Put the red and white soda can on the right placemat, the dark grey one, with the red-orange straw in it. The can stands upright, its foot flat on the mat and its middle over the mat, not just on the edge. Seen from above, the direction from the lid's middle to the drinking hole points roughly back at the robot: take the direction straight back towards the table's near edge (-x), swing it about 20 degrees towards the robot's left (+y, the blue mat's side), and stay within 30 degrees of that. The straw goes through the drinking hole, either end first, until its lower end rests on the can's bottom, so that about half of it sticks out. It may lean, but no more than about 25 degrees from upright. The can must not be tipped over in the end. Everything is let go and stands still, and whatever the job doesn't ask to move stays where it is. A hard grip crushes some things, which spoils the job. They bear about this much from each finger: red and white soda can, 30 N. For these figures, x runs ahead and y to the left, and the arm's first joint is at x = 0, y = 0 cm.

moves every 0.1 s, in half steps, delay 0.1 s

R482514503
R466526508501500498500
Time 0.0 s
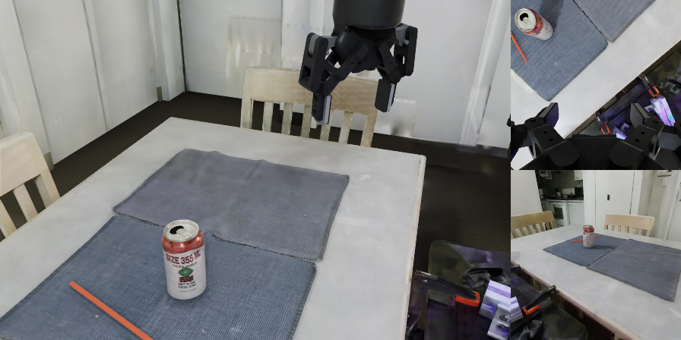C529 R529556381498600503589501545085

R430554518
R399580523
R367606530497500497500
R347624535
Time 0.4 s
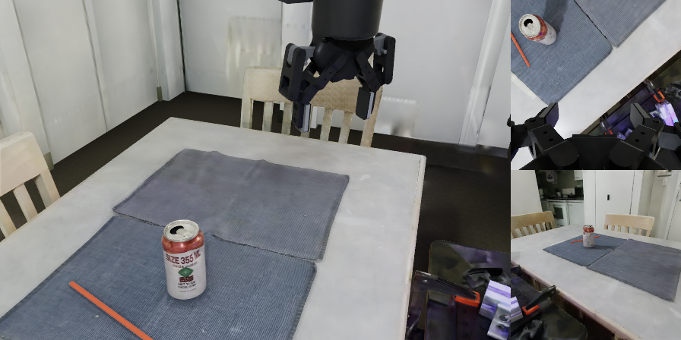C529 R520562384498600503589501545085

R334636537
R325642538
R321644537497500497500
R319644538
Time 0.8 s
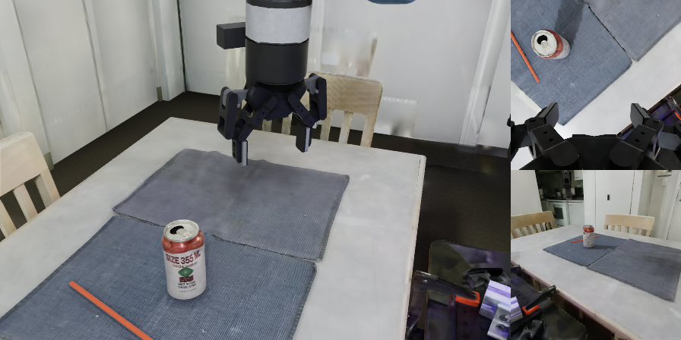C529 R500578389499600502589500545085

R328638535
R335632533496500499500
R366610528
R393588522
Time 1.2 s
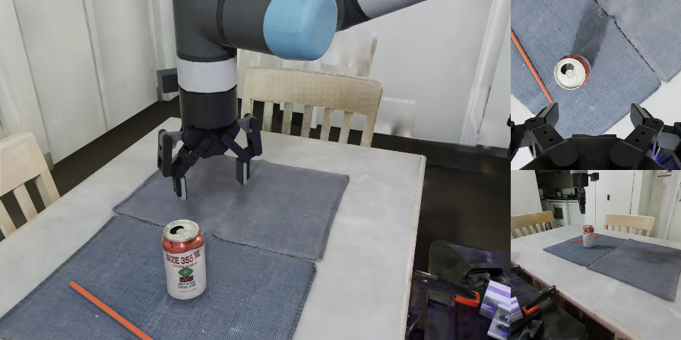C529 R480594394500600501589500545085

R429560512
R456538505
R477522501
R488512498
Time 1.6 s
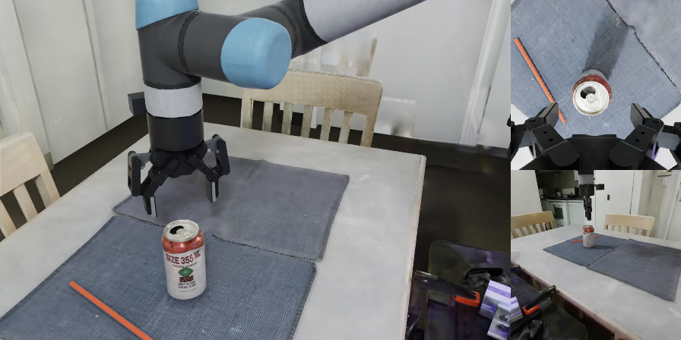C529 R472600395499600500589500545085

R494506498
R497504497
R499504498
hold
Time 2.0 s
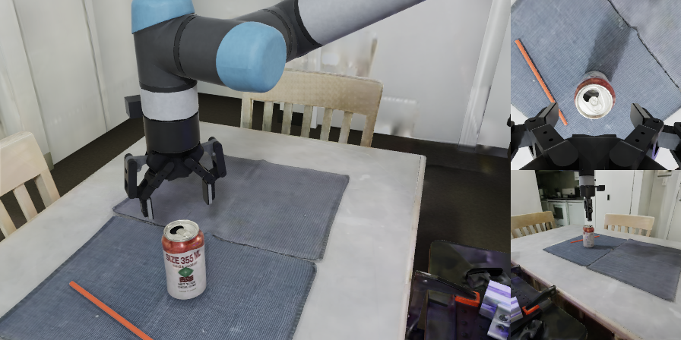C529 R471601395500600500589500545085

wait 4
R503516497501502498500
R504532495
R504556495501504498500
R504574495501506498500
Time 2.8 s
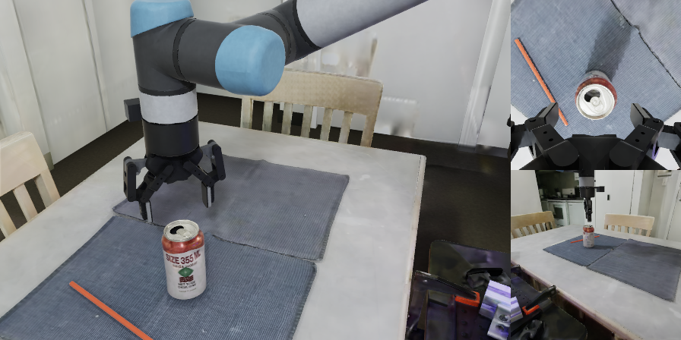C529 R470603395500600500589500545085

R504572495
R505564497
R505544497
R504528499
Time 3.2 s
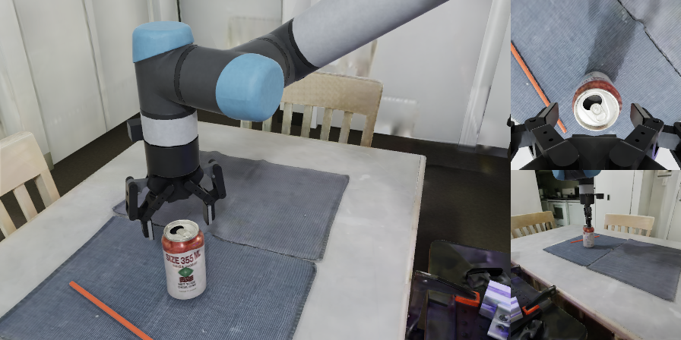C529 R470611394500600500590500543085

R504516499
R504510501
R504508501500500500478
R504506501500500500478
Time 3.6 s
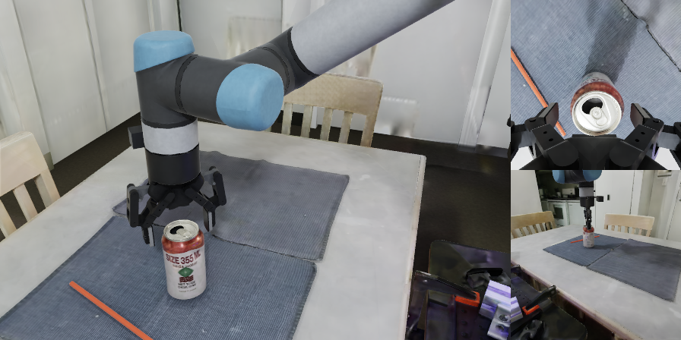C529 R470613394500600500591500543085

R504506501500500500478
R504504501
R502490501498500499487
R502474501
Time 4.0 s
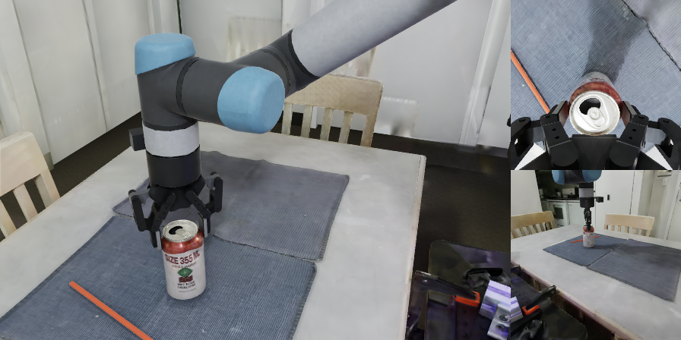C529 R471613394500600500590500543063

R502460501
R499446502
R498450501
R497460503
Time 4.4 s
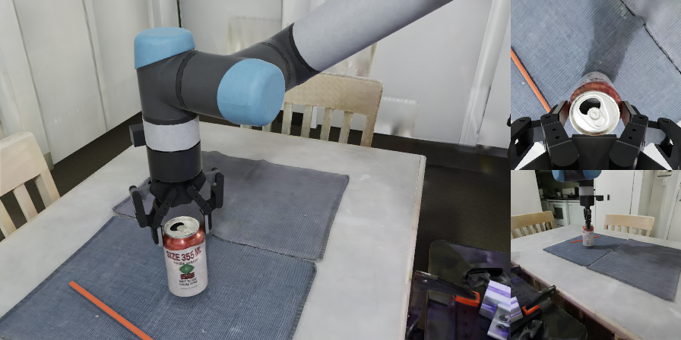C529 R471610394501600499590499543063

R495470503
R495478503
R495482503
R495484503
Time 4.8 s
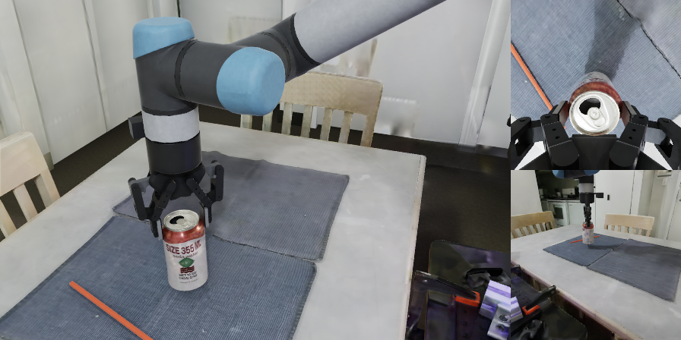C529 R472608394501600499590499543063

R495486503
R498490501
R498494501
hold
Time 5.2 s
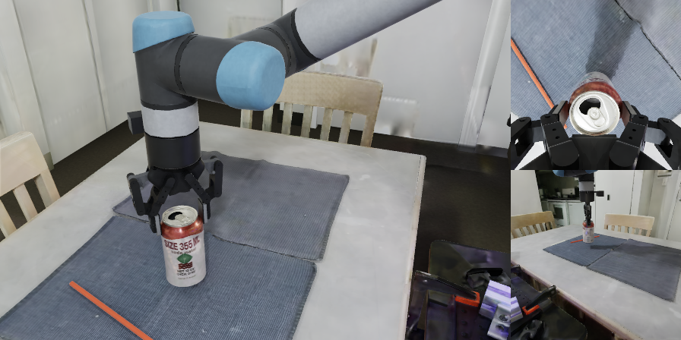C529 R471607394500600499590500543063

hold
hold
R502504499
R502504499
R502504499
R502504499
R502504499
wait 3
R507500511501482498500
R514498521502466499500
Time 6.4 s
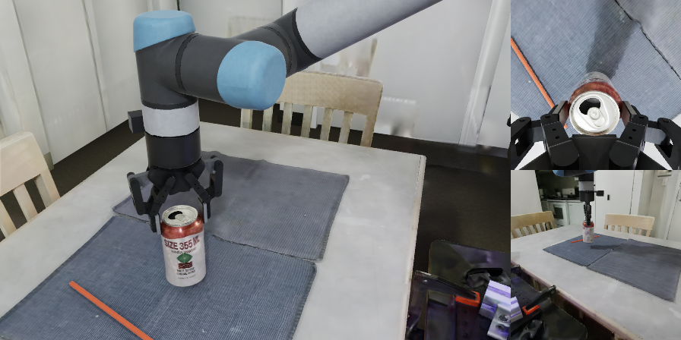C529 R471606394500600499590500543063

R529494542502434501500
R543490559500406500500
R556486576500382500500
R563484586500364500500
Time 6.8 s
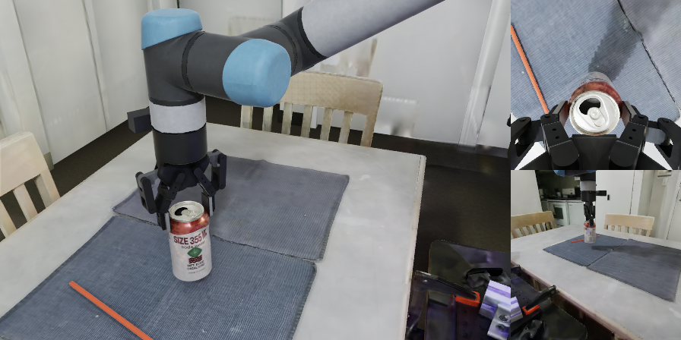C529 R474606398500600500578500563063

R568484592500354500500
R571486595500350500500
R573486596500346500500
R574488598500344500500
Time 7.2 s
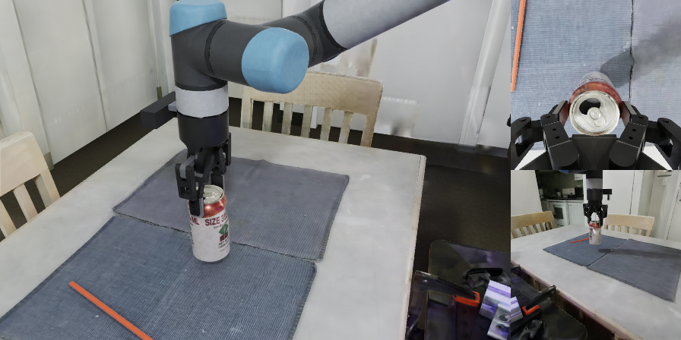C529 R481605409500600500531500595063

R576490599500340500500
R578492601500338500500
R579494604500336500500
R581496604500332500500
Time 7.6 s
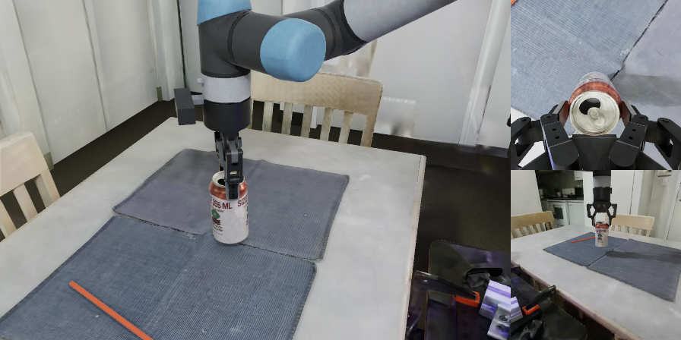C529 R489604419500600500472500596063

R582498607500330500500
R584498609500328500500
R585500610500324500500
R585502612500322500500
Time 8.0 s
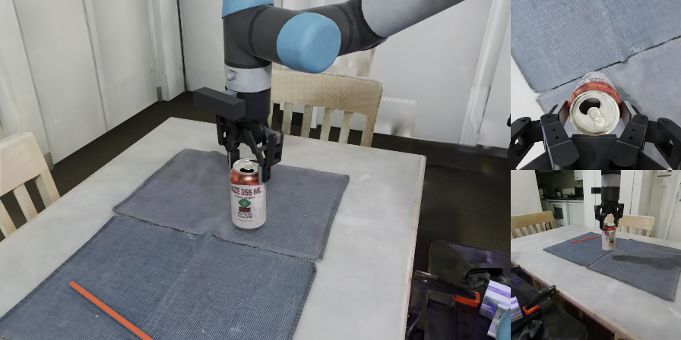C529 R498604430500600500422500563063

R584510609502326501500
R582520609502328501500
R569538590500358500500
R555556571500386500500
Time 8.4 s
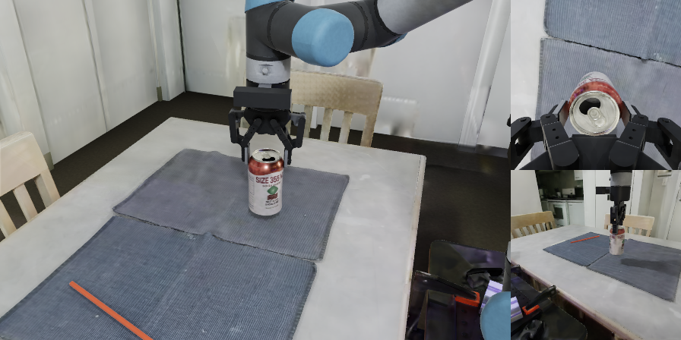C529 R506604441500600500400500507063

R539560550500420500500
R524556530500454500500
R512540516500476500500
R506526508500490500500
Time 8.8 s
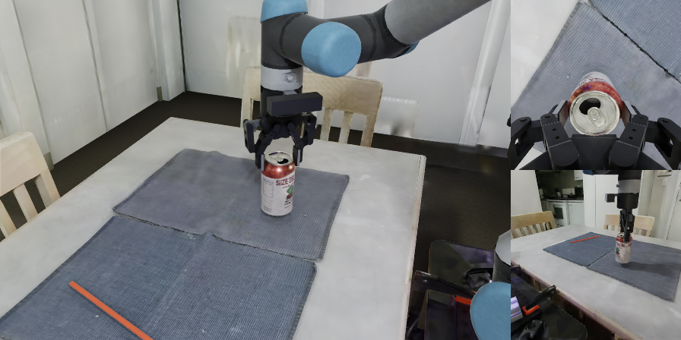C529 R511610448500600500405500469063

R503516503498496499522
R502510501498498499522
R502508501498500499522
R500506500498500499522
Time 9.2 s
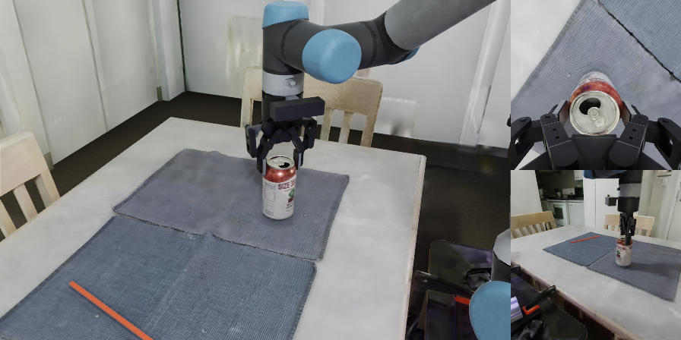C529 R512612449500600500406500466067

R500504500500500500513
hold
hold
hold
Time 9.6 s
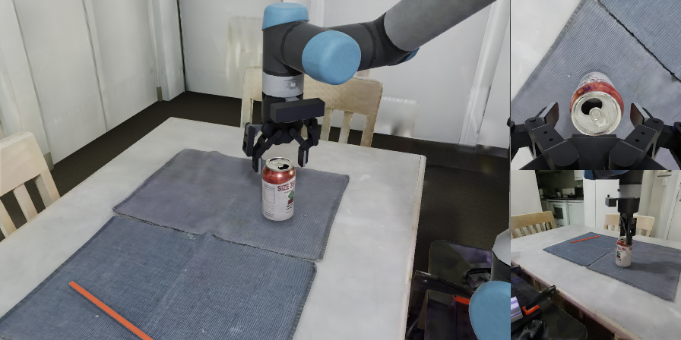C529 R512613449500600500406500466085

hold
R500476500
R500454500
R487420481496516499500
R475390467494532498500
R446402429488568498500
R421420396484598499500
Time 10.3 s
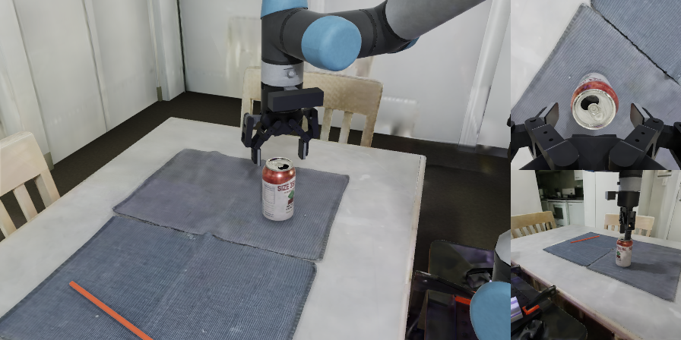C529 R511606447501600498404500471085

R402450369479622502500
R388470353474636503500
R382490345470642508500
R379502342467646513500
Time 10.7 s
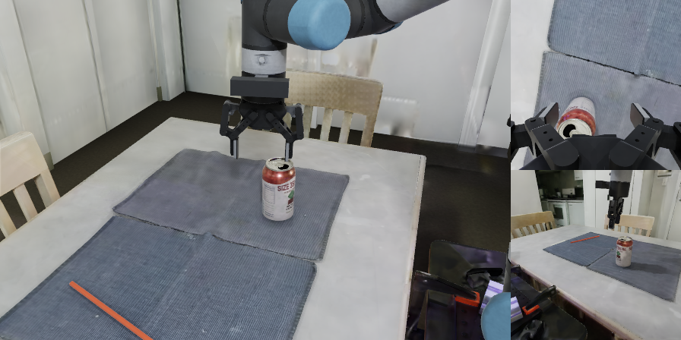C529 R501600433498599490401499517085

R379516342467646519500
R379526342467646525500
R379538343470646535500
R381546344473646540500
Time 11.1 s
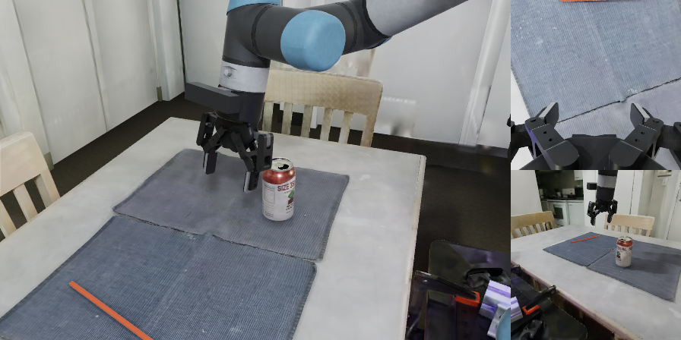C529 R486603415482597483429499570085

R379556343479646548460
R379562342484648554460
R378572337490650560460
R376580332497656564490
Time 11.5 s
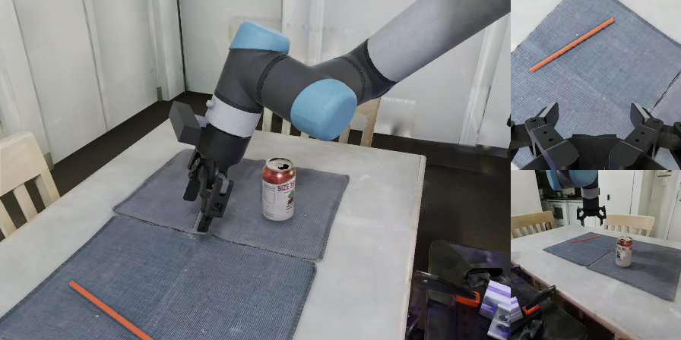C529 R473609400461592492476498597080

R383588336504650562465
R390596341509646559479
R407588361511626554493
R426580381511606545495
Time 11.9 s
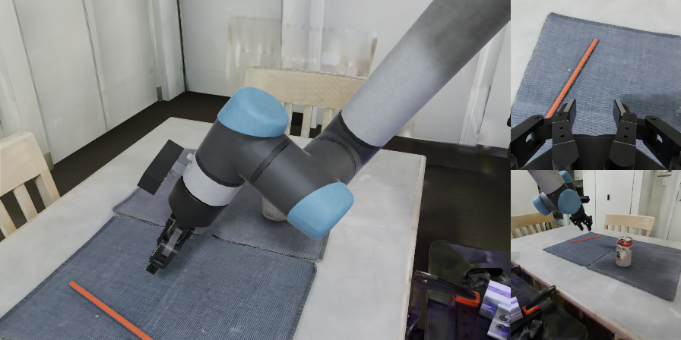C529 R461618386448584516524496597043

R448558411508578536500
R468534440505548525500
R483516468504526516500
R491506483501512509500
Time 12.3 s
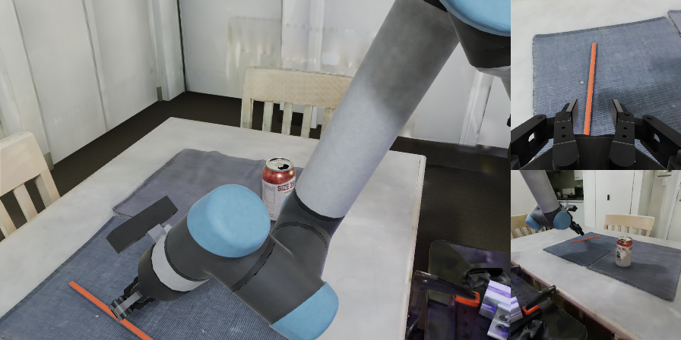C529 R454626374446575539559499581040

R492500491501506504500
R495498496
R494498498
R496498499
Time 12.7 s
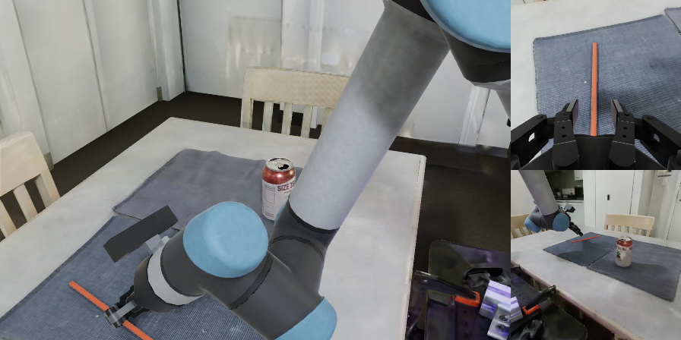C529 R453627373446573541561500579040

hold
hold
hold
hold
R502516501501498498486
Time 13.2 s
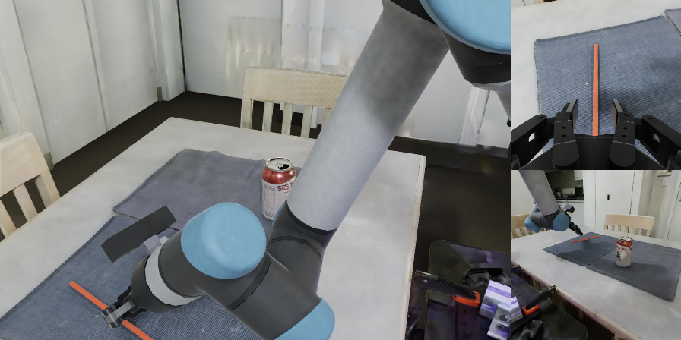C529 R453626372446573541561500579040

R504530501501500498486
R502546501500500500486
R502556501
R502550501500500500495
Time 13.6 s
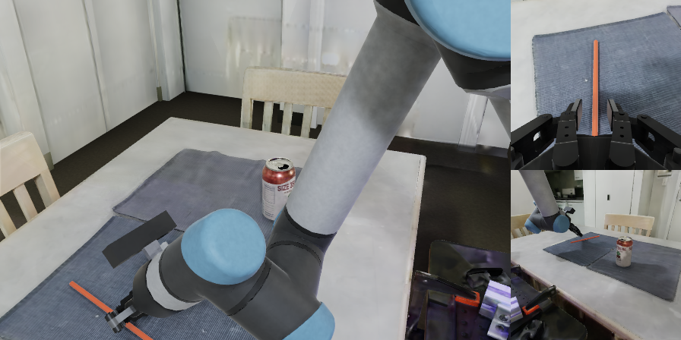C529 R453630372446574541561500580026

R502542501
R502530501
R500518500
R500510500500500500474
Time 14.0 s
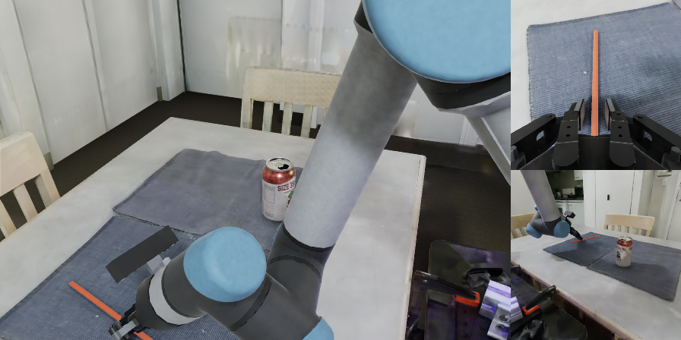C529 R453635372446574541561500580026

R499506502499500502474
R499504502499500502474
hold
R499502502500500500484
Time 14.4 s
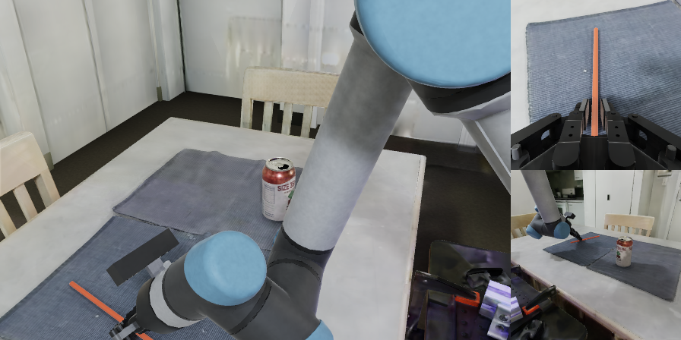C529 R453635372446573541560500580012

R500502500500500500493
R502486501500500500493
R502470501500500500493
R502450501
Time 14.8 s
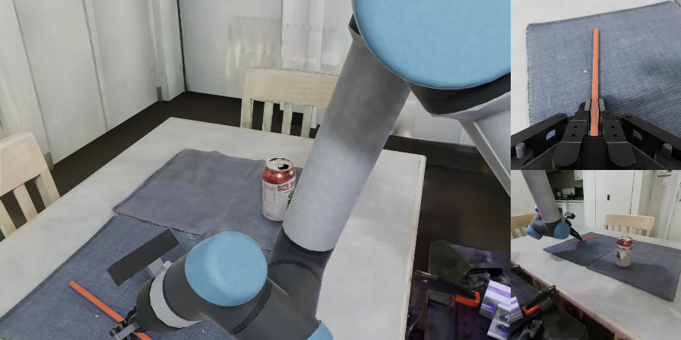C529 R453635372446573541560500580007

R502434501
R500444500
R500456500
R502472501
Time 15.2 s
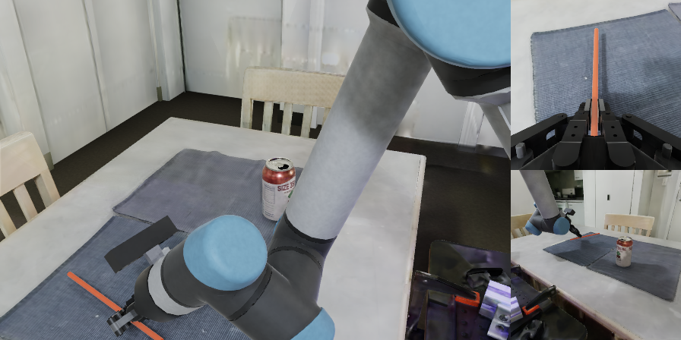C529 R453629373446573541560500580007

R502482501
R502488499
R502492499
R502494499
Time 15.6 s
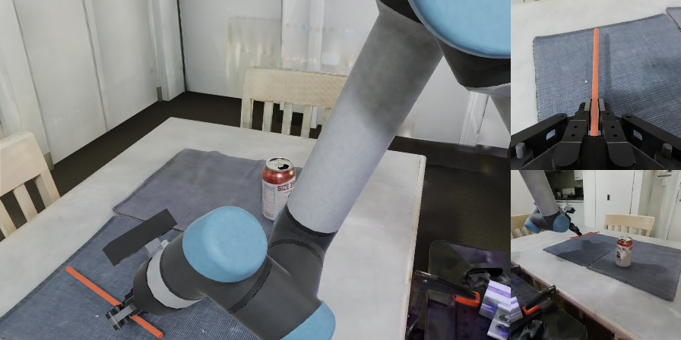C529 R453627373446573541560500580007

R501496498
hold
hold
hold
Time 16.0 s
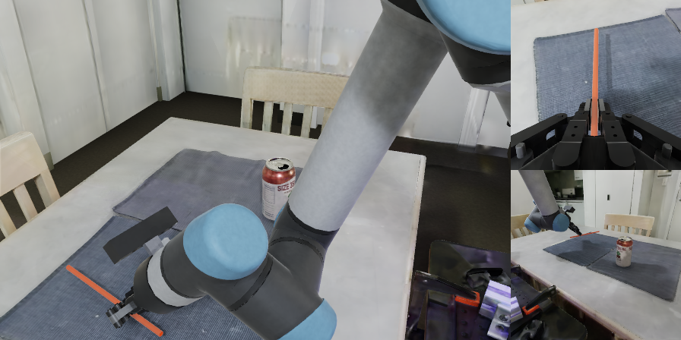C529 R453627373446573541560500580007

hold
R508476500494510492493
R518450501488522484493
R529408507477538474493
R538374514467552465493
R540350525457560462493
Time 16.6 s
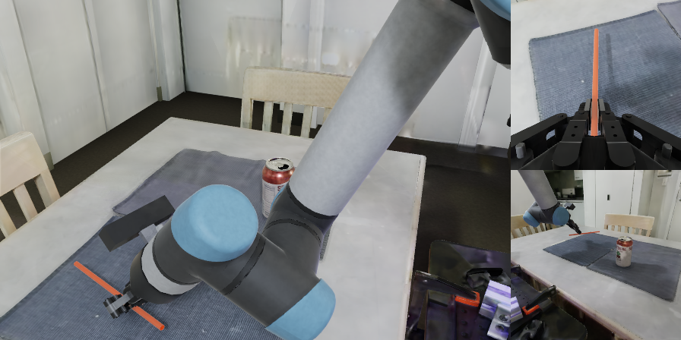C529 R455621373456580541568500573007

R544336534450566459493
R545332551445570462493
R546332562440572463493
R547336579437574468493
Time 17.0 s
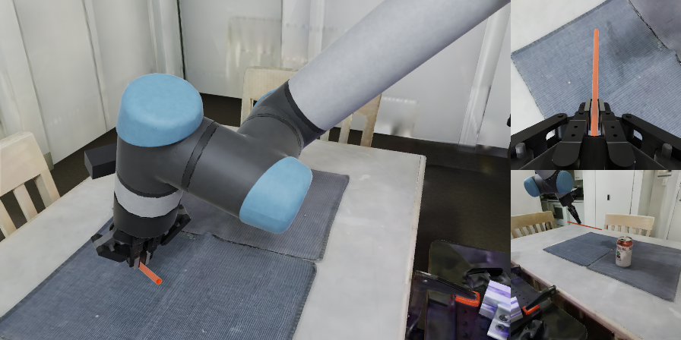C529 R459605376478592533583500555007

R549340592435574472493
R553348608433574479493
R557354620432574483493
R565364635430574491493
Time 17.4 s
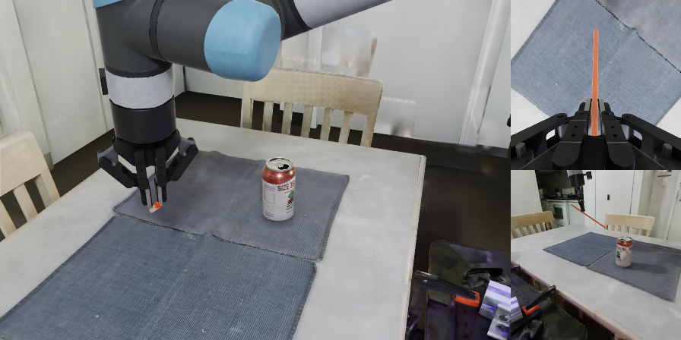C529 R466584389498600508597500524007

R572372646428576495493
R585384658429576501493
R596392665429576505493
R610406672429574512493
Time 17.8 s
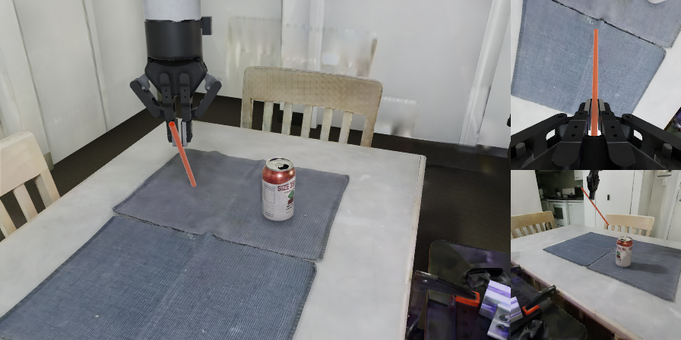C529 R474571404499598482600500497007

R624416676430574518493
R640440677432574523493
R653458677435572528493
R660490666441568530493
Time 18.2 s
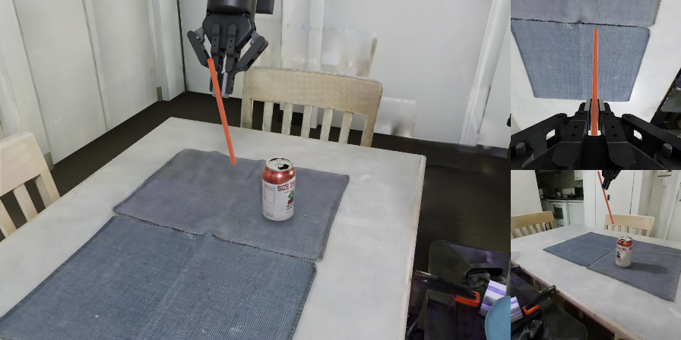C529 R491561426482587454593500463007

R665514657446564532493
R643532628458552527493
R619540602468542522493
R582534567479528514493
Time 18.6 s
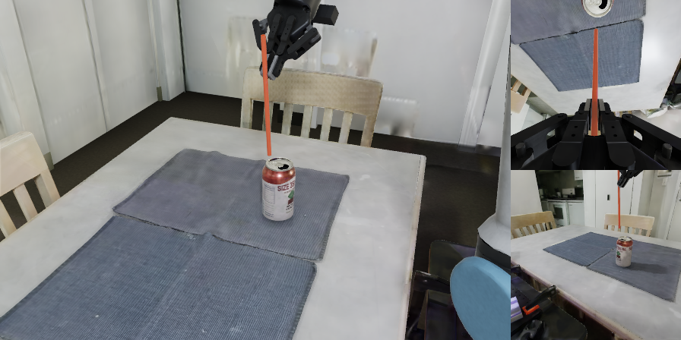C529 R509562444460573445581500441007

R550526541486518510493
R526518523492510506493
R513512512495504503493
R506508508
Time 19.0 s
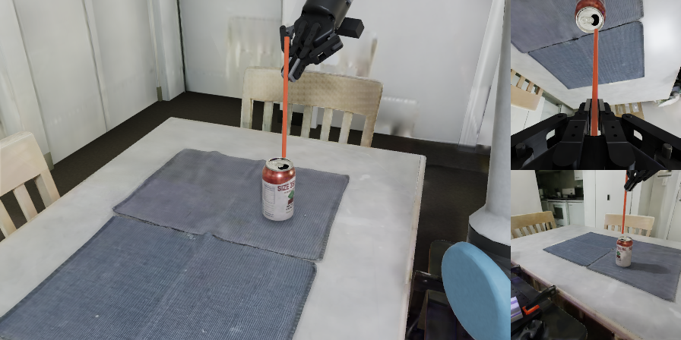C529 R515564448453569445577500436007

R503508505
R503506505
R501504504
hold
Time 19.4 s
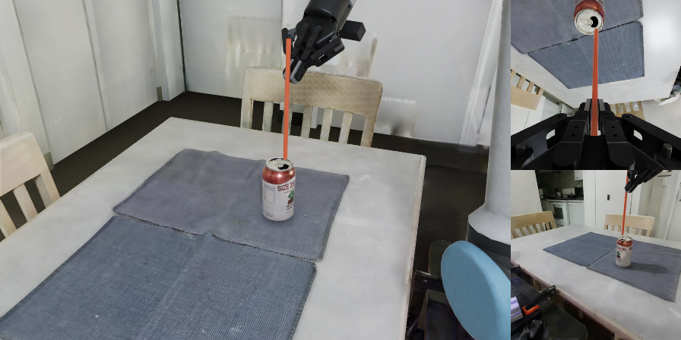C529 R515565449453568444576500436007

hold
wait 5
R498508499
R498518499
R499526498
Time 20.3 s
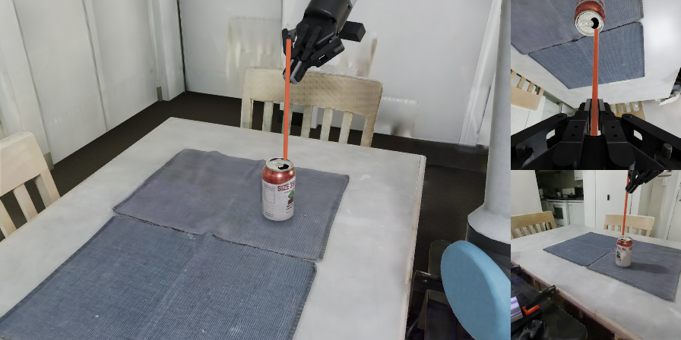C529 R515565449453568444576500435007

R497534497
R497540495
R499542496
R499560496
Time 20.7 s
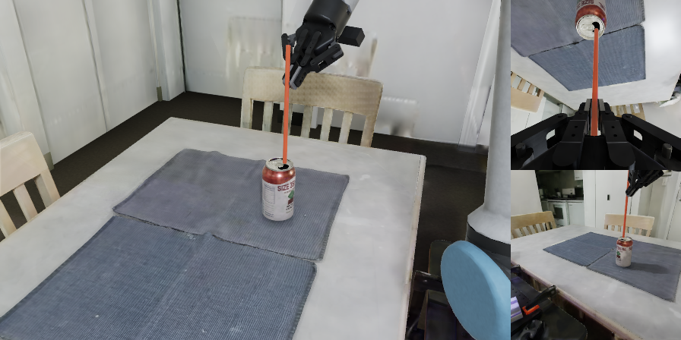C529 R515569449453569445576500435007

R499578496
R499600496
R500618494
R500624494
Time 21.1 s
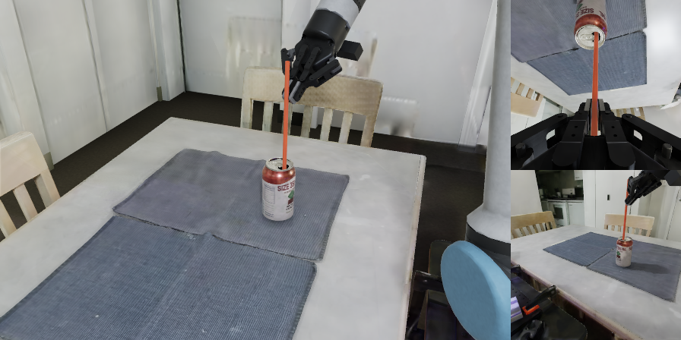C529 R515576449453569445576500435007

R500628494
R500610494
R500592494
R500564494
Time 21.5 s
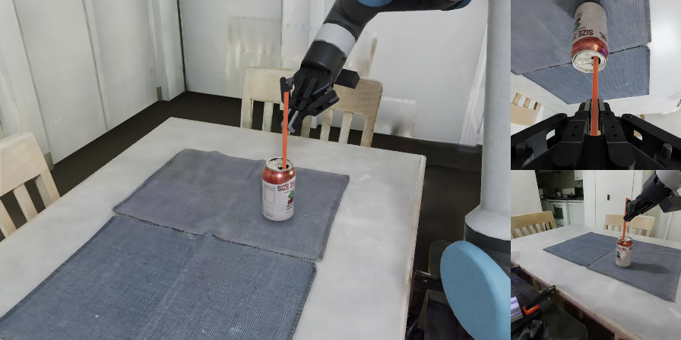C529 R515591449453569445576500435007

R500542494
R500526494500500500537
R500518494500500500537
R500510494500500500537
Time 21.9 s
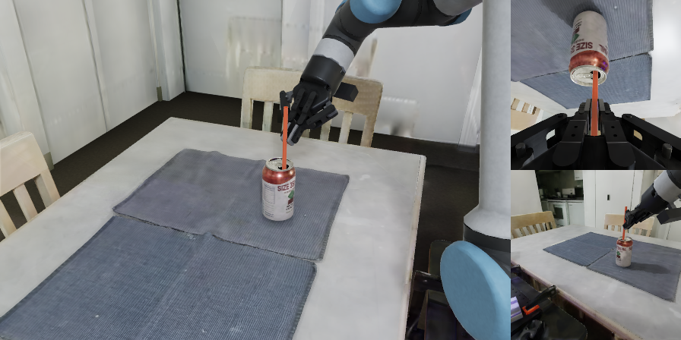C529 R515596449453569445576500435007

R499504496500500500537
R501500498500500500530
R500498500500500500516
hold
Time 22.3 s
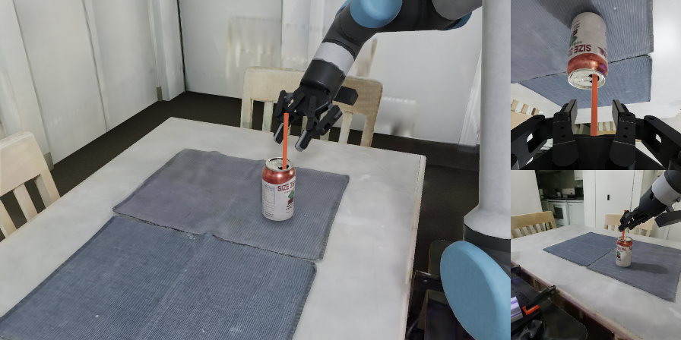C529 R515597448453569445576500435044

R500496500
R500496500
R500496500
R499496502
R499496502
R499496502
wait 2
R510490514
R521482525
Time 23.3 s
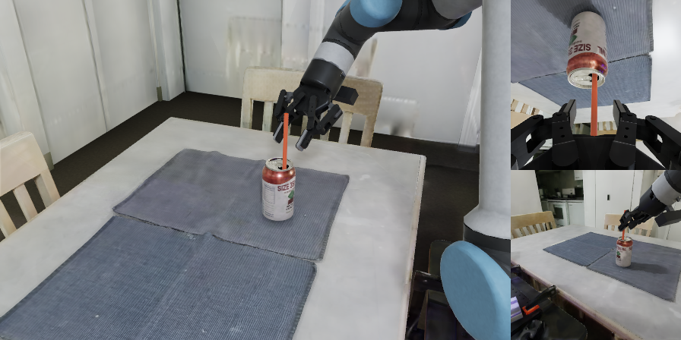C529 R515597448453569445576500435045

R542466548
R560454569
R572448581
R576446586
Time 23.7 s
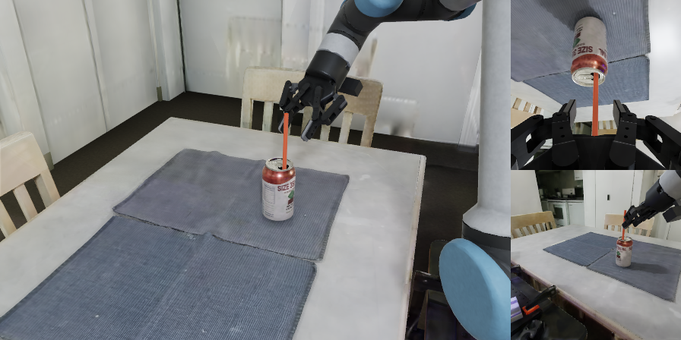C529 R519593453453569445576501435045

R567456575
R556466561
R540480541
R528490525
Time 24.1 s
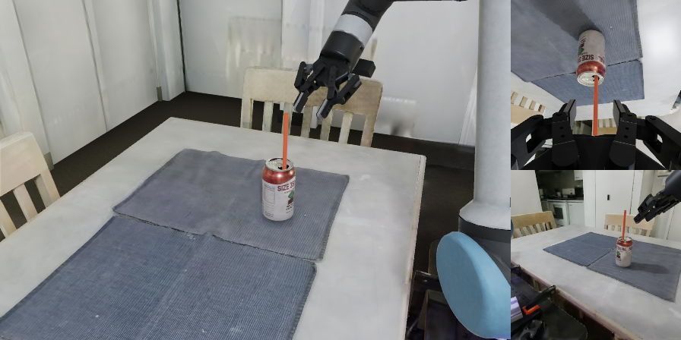C529 R526586462453569445576501435045

R517500514
R512504508
R509506505
R507508504
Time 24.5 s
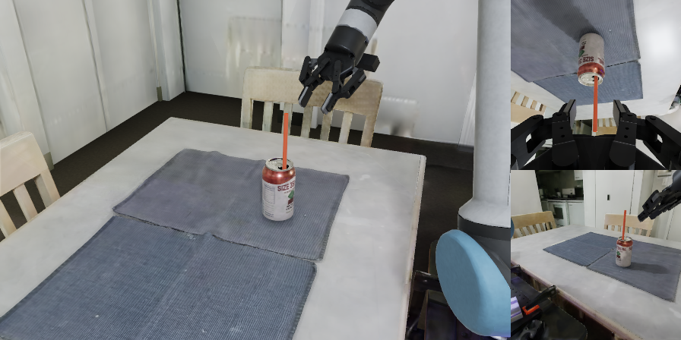C529 R528585464453569445576501435045

R506508502
R504506501
R502504501
hold
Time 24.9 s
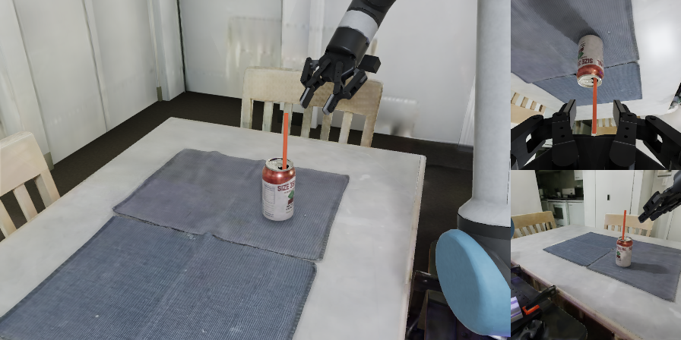C529 R529586465453569445576500435045

hold
hold
hold
hold
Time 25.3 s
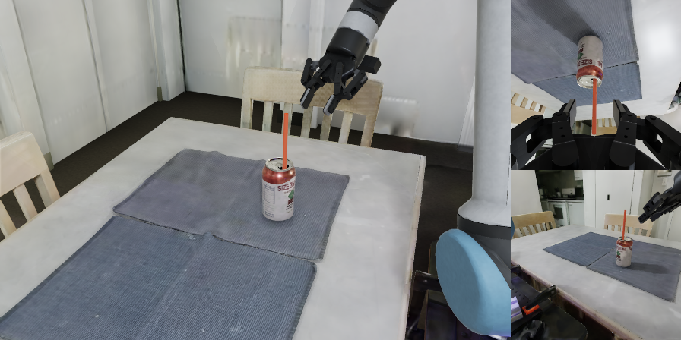C529 R529586465453569445576500435045

hold
hold
hold
hold
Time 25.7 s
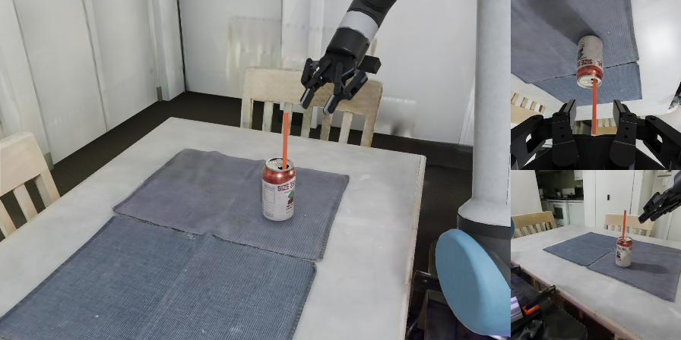C529 R529586465453569445576500435045

hold
hold
hold
hold
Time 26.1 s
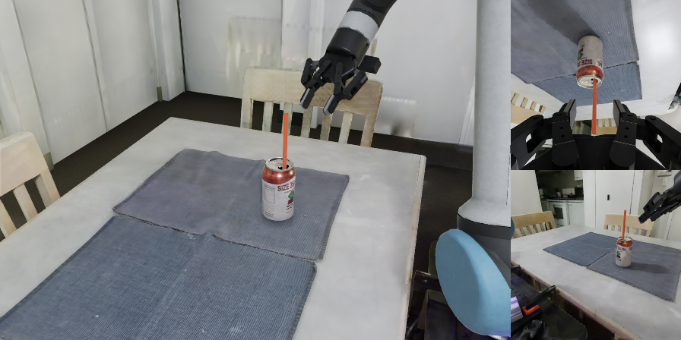C529 R529586465453569445576500435045

done
